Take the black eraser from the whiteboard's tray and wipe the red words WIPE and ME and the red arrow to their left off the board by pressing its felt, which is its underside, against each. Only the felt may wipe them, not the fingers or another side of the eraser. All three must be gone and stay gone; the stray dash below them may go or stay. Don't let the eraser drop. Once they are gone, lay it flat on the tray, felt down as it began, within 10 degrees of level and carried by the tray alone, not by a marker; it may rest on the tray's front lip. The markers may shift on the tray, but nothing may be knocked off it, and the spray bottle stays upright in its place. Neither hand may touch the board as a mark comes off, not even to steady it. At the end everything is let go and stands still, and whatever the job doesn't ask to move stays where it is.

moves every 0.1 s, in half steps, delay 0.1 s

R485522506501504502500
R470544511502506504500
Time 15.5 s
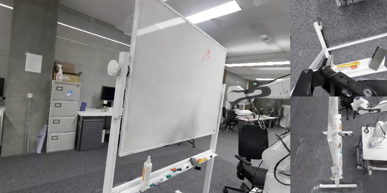C503 R672563537508600504411509455087e701485420

R453566518504510507500
R440582519502512508500
R435588518503514510500
R445572515502512508500
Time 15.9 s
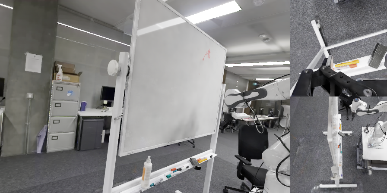C503 R667571540506600505409508458087e699484423

R446570514502512508500
R445570515503514510500
R438576516505514509500
R447566511504512507500
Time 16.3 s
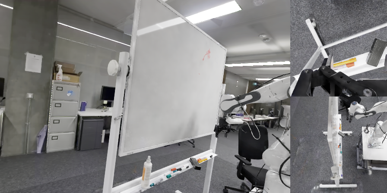C503 R660581543503600506407505463087e696483430

R446568512502512508500
R445570515503514510500
R439578518503516510500
R450568512502512508500
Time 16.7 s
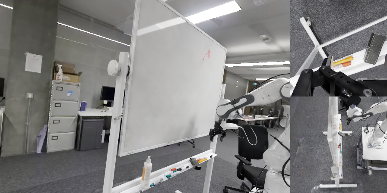C503 R653591545500600508405503469087e692482436

R448570513502512508500
R445572515502514508500
R441578517503516510500
R448566513502512508500
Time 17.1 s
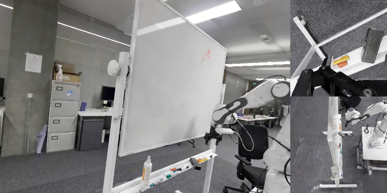C503 R646601548497600509403500474087e687482444

R448570513502512508500
R446572514502514508500
R444574518502514508500
R449566515502512508500
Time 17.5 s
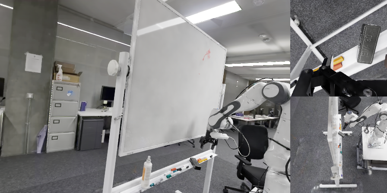C503 R639611550494599511402497479087e681483452

R453560518501512506500
R457550517503512505500
R462544517503510505500
R464538514503508505500
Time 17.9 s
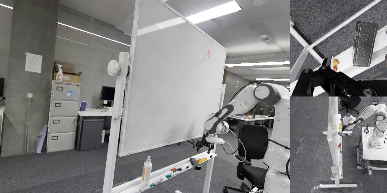C503 R633620552492599512402494484087e675486459

R470532511500508504500
R475526508500508504500
R478520509500506504500
R480518508502506504500
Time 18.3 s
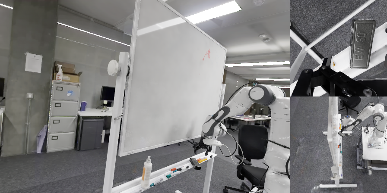C503 R630625553491599513401493486087e672487463

R480518506502506504500
R480518506501506502500
R481516503
R484510504
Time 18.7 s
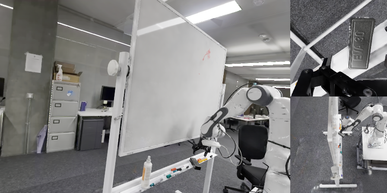C503 R629627554491599514401493488087e670488465

R487506502
R489504501
R491502500
R493502499
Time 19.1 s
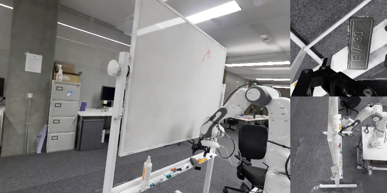C503 R628628554491599514401493488087e669489466

R493502499
R496502500
hold
hold
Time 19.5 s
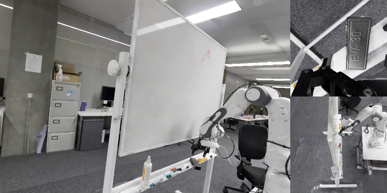C503 R627628554491599514401492489087e669489466

hold
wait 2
R495522498501498502500
R490542498
R489550497
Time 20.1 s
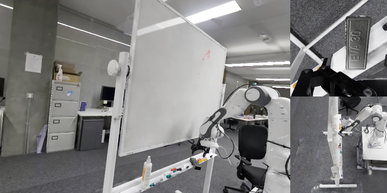C503 R627628555490599514401492490087e668489467

R492554497
R496548502500494500500
R496540506500494500500
R497532508500494500500
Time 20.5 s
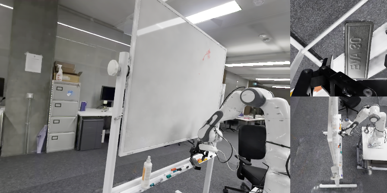C503 R625636554490598514401491491087e664492471

R499526507500494500500
R499522507
R501514506
R503514505
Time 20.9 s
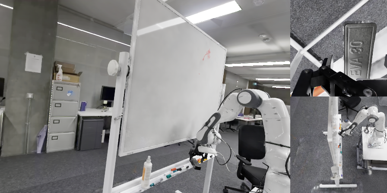C503 R624640554490598514401491490087e662495474

R504514507
R504514507
R505510506
R505506504
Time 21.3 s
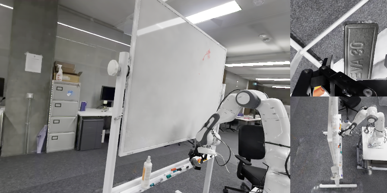C503 R624642554490598514401491490087e661496476

R505502504
R504500503
R505500502
R505500502
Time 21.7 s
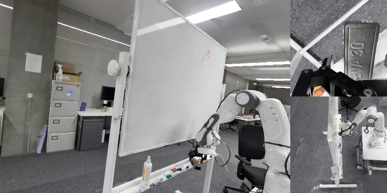C503 R624643555490598514401491489087e661496476

R504500500
hold
hold
hold
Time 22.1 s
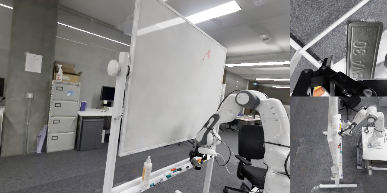C503 R624643555489598514401491488087e662496477

hold
hold
R500500500500500500460
R502500499500500500460
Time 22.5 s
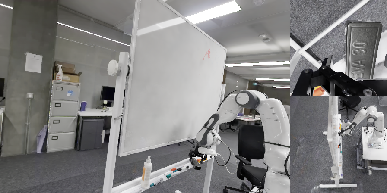C503 R624643555489598514401491488087e662496477

R500500500500500500460
R500500500500500500460
R500500500500500500460
R500500500500500500460
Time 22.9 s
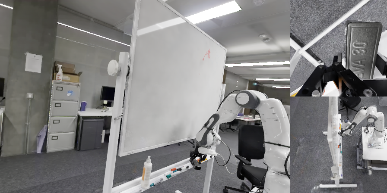C503 R624643555489598514401491488054e662496477

R502500499500500500460
R502500499500500500460
R502500499500500500460
hold
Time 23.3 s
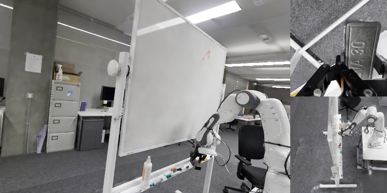C503 R624643555489598514401491488050e662496476

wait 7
R502480499
R502462499
R504424495
R509388491503500501490
R520354474505498502490
R531334455511496503490
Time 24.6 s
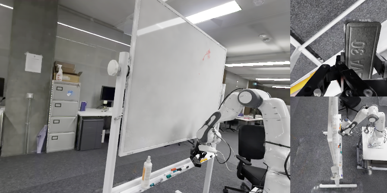C503 R624636557488598516401490487050e665493472

R538328438513496504490
R532372439509498504490
R534374435509498504490
R532370441512496505490
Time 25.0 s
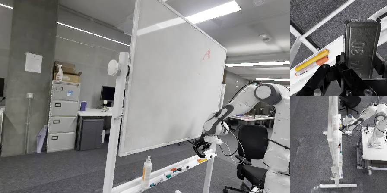C503 R628615554485596523402488483050e677485456

R531352446517496507490
R526334451521494510490
R524324454526494511490
R517322462529494512490
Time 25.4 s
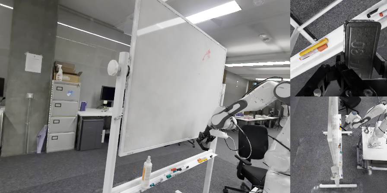C503 R630595550480593531403486478050e689482438

R511324469531492513490
R503328476533490512490
R499332480533488512490
R495334482535488511490
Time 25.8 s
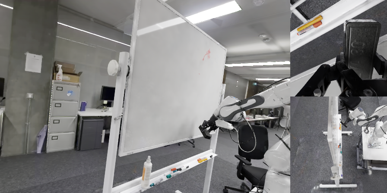C503 R630569549471584546406483471050e701485421

R492336484535486511490
R486334487536486513490
R483330493536486513490
R479328495537486515490
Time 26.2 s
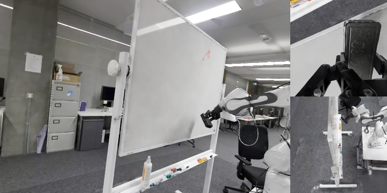C503 R629546548462572558409482463050e708490410

R479328498537486515490
R477328498537484515490
R478328500537484515490
R479328502537484515490
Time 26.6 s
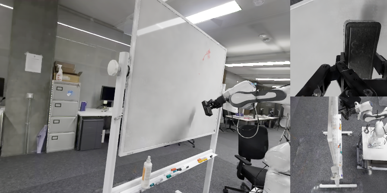C503 R626521548454556568413484454050e713494405

R479330504537484515490
R478330505537484515490
R478330505537484515490
R476330506535484516490
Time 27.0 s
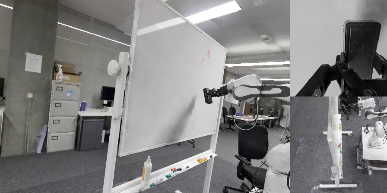C503 R623500548446540574417487446050e717495405

R476330506534484514490
R473330509536484513490
R473330514536484513490
R468332521533484512490
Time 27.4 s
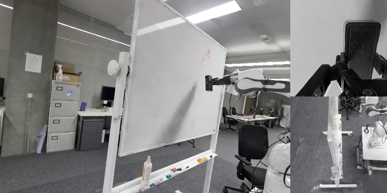C503 R621472547438519576422492438050e721495411

R464334525531486511490
R458334533527488509490
R455332539522490507490
R448332547516494505490
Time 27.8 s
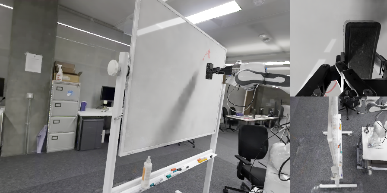C503 R618449548432503573427497432050e722492419

R444332553512496501490
R443350556506496499490
R445364555
R451390550
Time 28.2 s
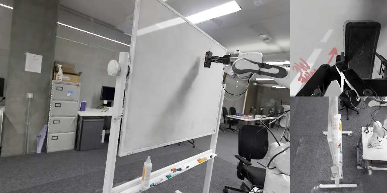C503 R614426552431496572428499431050e716488429

R456412541
R465442529
R472466521
R480482513
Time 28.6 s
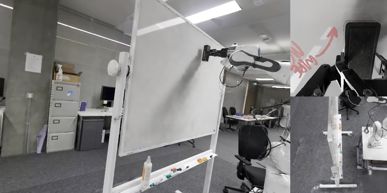C503 R610415557431495572428499431050e708485436

R482492509
R485494506497498495490
R485496506495498496490
R487496505
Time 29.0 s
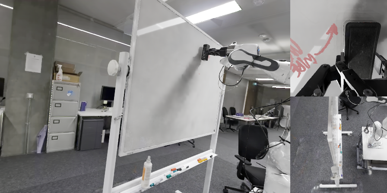C503 R609414558431496572428500431050e706484437

R491496505
R495498503
hold
hold
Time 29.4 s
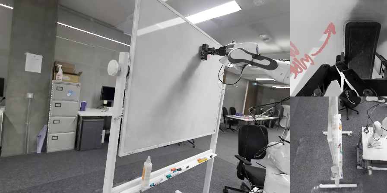C503 R607413558430497572428500430050e705484439

hold
R504502498
R499504503
R495506507
R493506508
R489504510
R486502512
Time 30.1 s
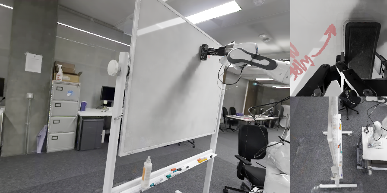C503 R607413559430498572428500430050e705484439

R488500511
R487498514
R487496514
R489496513
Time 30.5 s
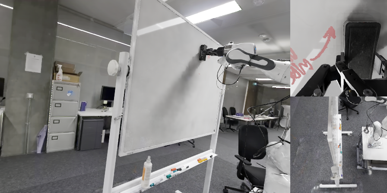C503 R605414561431499572428500431050e703484440

R487496514
R485496514
R487496514
R484496517
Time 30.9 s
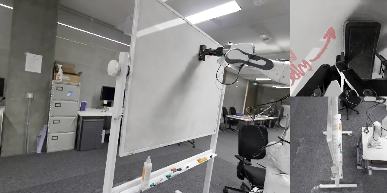C503 R604414562431499572428500431050e702483441

R481496519
R500500500500500500490
R500500500
hold
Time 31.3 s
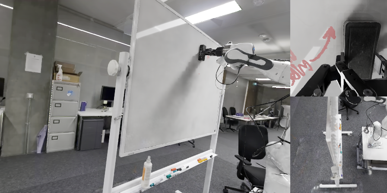C503 R604414562430499572428500430050e702483442

hold
R501498515
R504492529503500501490
R522490547
R539490563
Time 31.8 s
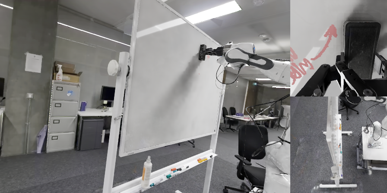C503 R605413563430498571429499430050e702483443

R553492576
R561492583
R545496569
R544494568
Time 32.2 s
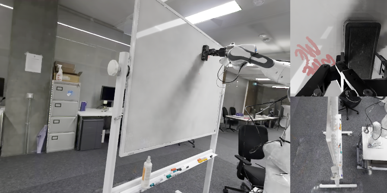C503 R613411570430497571429499430050e703484446

R545494569
R536496560
R543494566
R546494568
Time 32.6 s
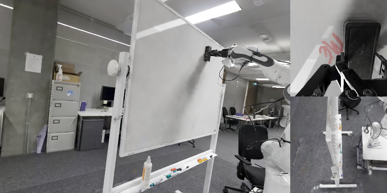C503 R622410579429497571429499429050e703485451

R538496561
R543496566
R542496564
R536496558
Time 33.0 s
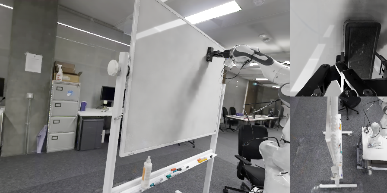C503 R630408587429497570430499429050e701485456

R538498539
R535500520
R532502510
R530502501
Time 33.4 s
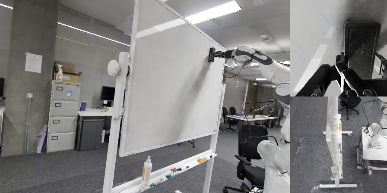C503 R636407592430497571429500430050e700486460

R529504494
R529504490
R524502485
R523504484
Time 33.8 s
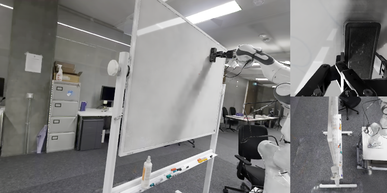C503 R639407592431498572428500431050e701486459

R522504482
R523506484
R518506486
R514506488
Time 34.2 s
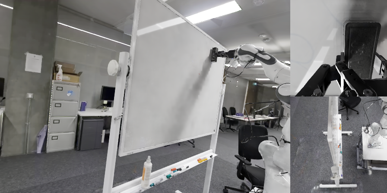C503 R641406590431498572428500431050e702486457

R509508491
R507508492
R508508494
R508506494
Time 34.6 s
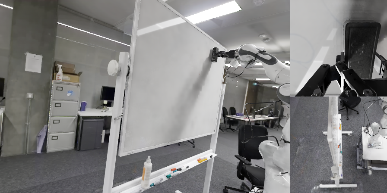C503 R641407590431498572428500431049e703486457

R509504495
R507502496
R504502498
hold
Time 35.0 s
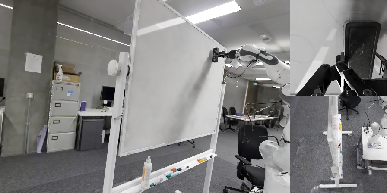C503 R642407589430498571429500430049e705486456

hold
R499498503
R500496504
R506522499499504503490
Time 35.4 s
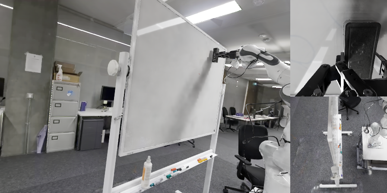C503 R642408589430498571429500430049e706486455

R510550493496504502490
R513578486492504502490
R516594483490504503490
R519602479488504504490
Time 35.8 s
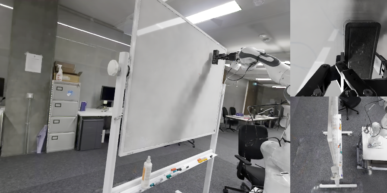C503 R643413588432498573427500432049e709486452

R516586483489502505490
R515590481487502505490
R515596481485504506490
R515606481483508506490
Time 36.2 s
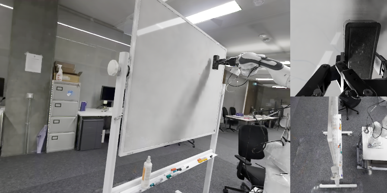C503 R644425586434501575425498434049e715487445

R515590486483506506490
R513594486481508507490
R513596486479510506490
R516606487477512507490
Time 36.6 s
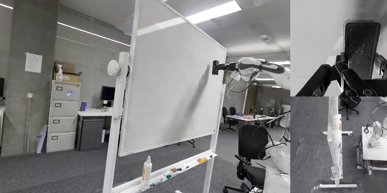C503 R645437583436504577423494436049e718488439

R516590492479512506490
R516594492477514507490
R514598493475516508490
R513606491473518509490
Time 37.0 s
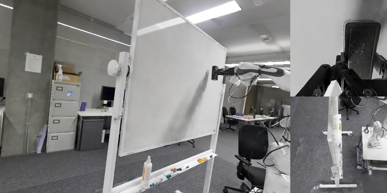C503 R644449581439510579420489440049e718488432

R515590494475516508490
R516592496475516508490
R518594495473518509490
R520604494471520510490
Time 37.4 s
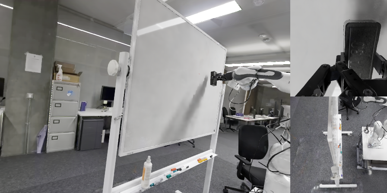C503 R642462579444517581417483447049e715488426

R521588496476518510490
R521590496474518511490
R522594495474520511490
R521602494471522510490
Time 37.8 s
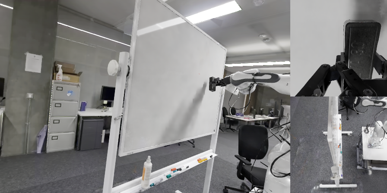C503 R641474577449525582414477454049e711487422

R524586494476520510490
R524586494474520511490
R524590494472520512490
R524598494470522511490
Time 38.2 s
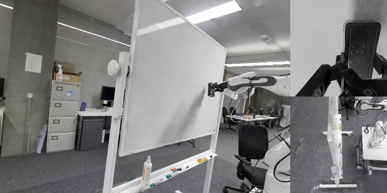C503 R640487575454533583412472462049e706487417

R525584496474520511490
R524586494474522511490
R526590493471522510490
R525600492470524511490
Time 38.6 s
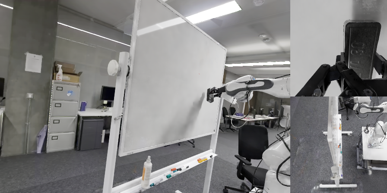C503 R639497573458539582410468470049e702487415

R526582493473520509490
R526584493473522509490
R524588494471522510490
R523598493470524511490
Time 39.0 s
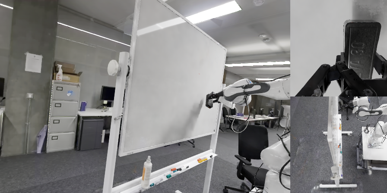C503 R638511571464547581409464480049e698487413

R525582496473522509490
R523584497471524510490
R523586497471524510490
R521596496470526511490
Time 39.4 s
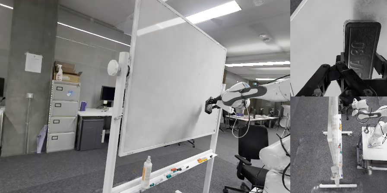C503 R637523568468555578408462490049e694487411

R522580500473524509490
R522582500471524510490
R521584501471526510490
R519594497470528511490
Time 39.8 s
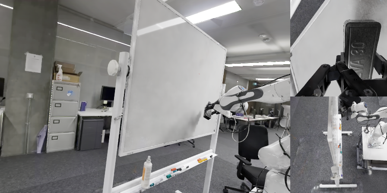C503 R637536566473562574408460500049e690487412

R518578500473524509490
R518580500473524509490
R520582499471526510490
R519592497470528511490
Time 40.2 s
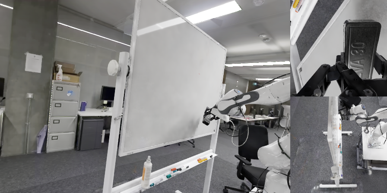C503 R636548564477569568409460510049e686486413

R518576500475526508490
R516578501475526508490
R515582499473526509490
R514592497471528510490
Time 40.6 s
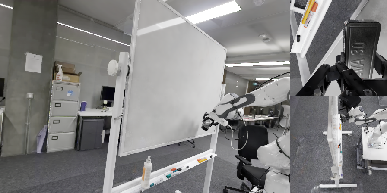C503 R635560562481576563410460520049e683485417

R515576499473526509490
R515578499473526509490
R513580500473528509490
R512590496471528508490
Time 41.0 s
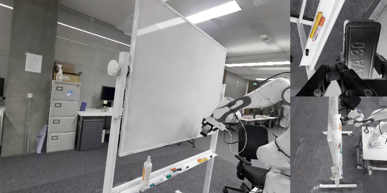C503 R635573559484581556413462530049e681484422

R513576500475526508490
R512578501475526508490
R512582501472528507490
R510590497471530508490
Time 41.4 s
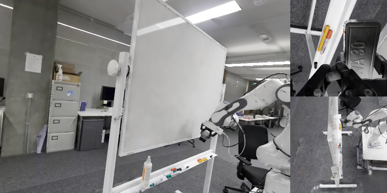C503 R634583557486586549415464538049e679483427

R510574502475528508490
R508576503475528508490
R506580504474528507490
R505588504472530507490
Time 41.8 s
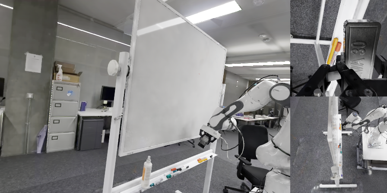C503 R634597554488591540419468549049e677483436

R505572509477526507490
R502576513475528508490
R499580516475528508490
R495590516472530507490
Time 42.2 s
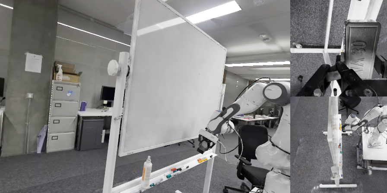C503 R633609551490595531422473557049e676483445

R498576517477526507490
R486572534481524507490
R475570551485524506490
R465572563488524506490
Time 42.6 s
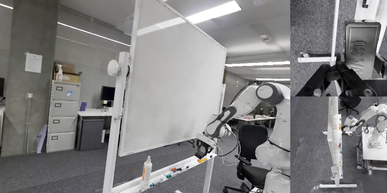C503 R630620551491597523426478563049e676485457

R473562561489522505490
R473566566491520505490
R476564566493518504490
R477558564495518503490
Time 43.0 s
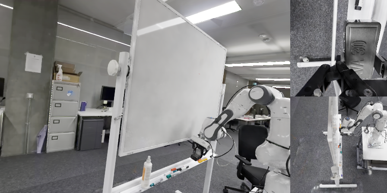C503 R624628556490597520427479566049e676489470

R488560551495516503490
R500558543496516502490
R511556535498516501490
R516546530497518499490
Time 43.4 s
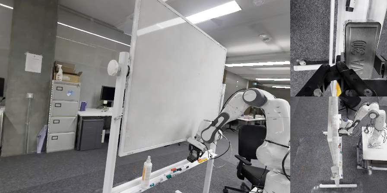C503 R620634560489598519428479566049e674494479

R518540527497518499490
R520534526497518499490
R520532526497516499490
R522530525497516499490
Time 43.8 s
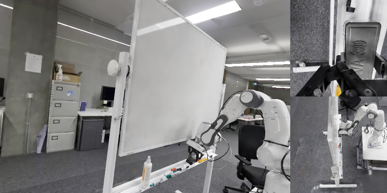C503 R619639560488598519428479566049e673497483

R524532524497516499490
R524532524499516498490
R524526524499516498490
R524522524499516498490
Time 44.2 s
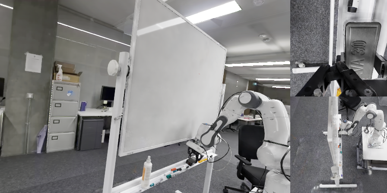C503 R619642560488597519428479566049e672498485

R524516524497518499490
R524514524497518499490
R525512523497518499490
R525512523497516499490
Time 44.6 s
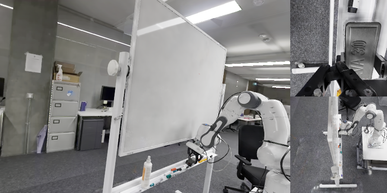C503 R619642561488597519428478566049e672499485

R522512520497514499490
R514510513497510499490
R505506504
hold
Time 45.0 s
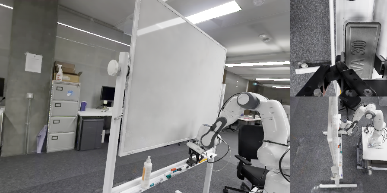C503 R622644564489598519433479571049e672500487

R499500494
R502500495
R502500495
R502500495
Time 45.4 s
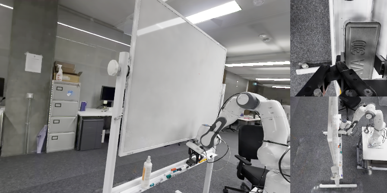C503 R621644564490598519433479571049e672500487

R502500495
R502500495
R503500496
R503500496
R503500496
R503500496
R503500496
R503500496
R503500496
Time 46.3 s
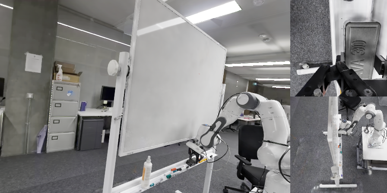C503 R621644564490598519434479572049e671500487

R503500496
R503500496499498498538
R503500496499498498538
R503500496500500500538
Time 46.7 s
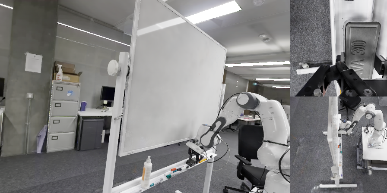C503 R622644563490598518433480571053e671500487

R498496501503500501531
R496492506503500501523
R496492509504500503514
R496492509504500503506
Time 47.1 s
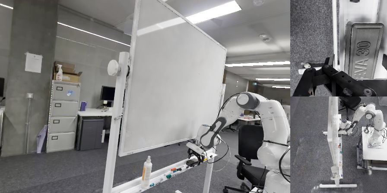C503 R622645562491598517432481571085e671500487

R496492509
R496494506
R498496505
hold
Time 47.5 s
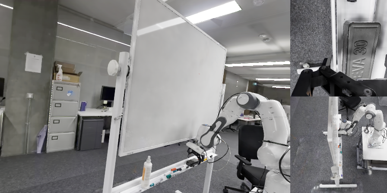C503 R622644563490598518432480571088e671500487

hold
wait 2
R504490498
R507478496
R514454488
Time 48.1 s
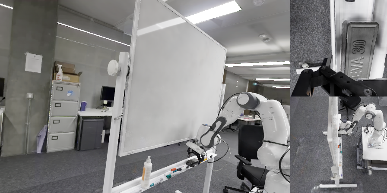C503 R621644563490598519433479571088e671500487

R522434477
R542416454
R558406434
R572402418497500495500
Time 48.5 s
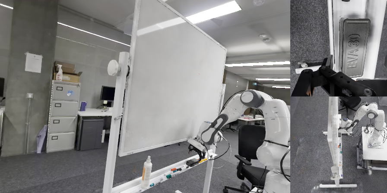C503 R623635563488597520433477571088e674495480

R581402409496500493500
R577414413498500492500
R568424422499498494500
R548450444
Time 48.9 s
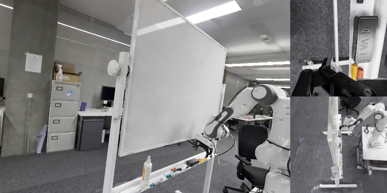C503 R632623553488597519434478572088e677487463

R530470462
R515486477
R506496486
R502498490
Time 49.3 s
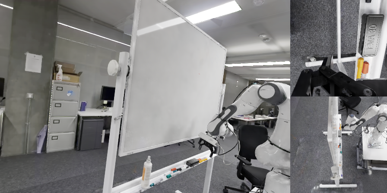C503 R637618549490597520433478571088e676484452

R501498493
R500496496
R501496497
R500496500
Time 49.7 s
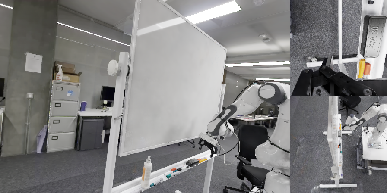C503 R637618547490598519433479571088e676484452

R499496503
hold
hold
hold
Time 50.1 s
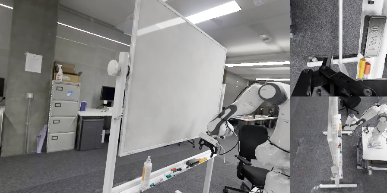C503 R637618547490598519433479571088e676484451

hold
hold
hold
hold
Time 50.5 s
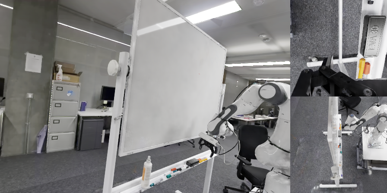C503 R637617547490598519433479571088e676484451

hold
hold
hold
hold
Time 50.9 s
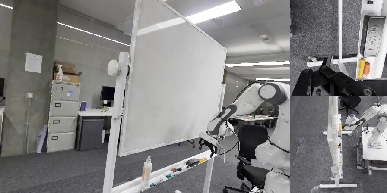C503 R637617548490598519433479571088e676484451

hold
hold
hold
hold
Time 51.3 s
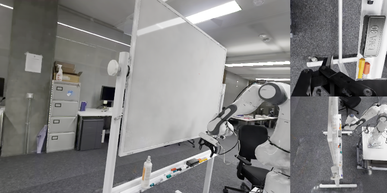C503 R637617548490598519433479571088e676484451

done
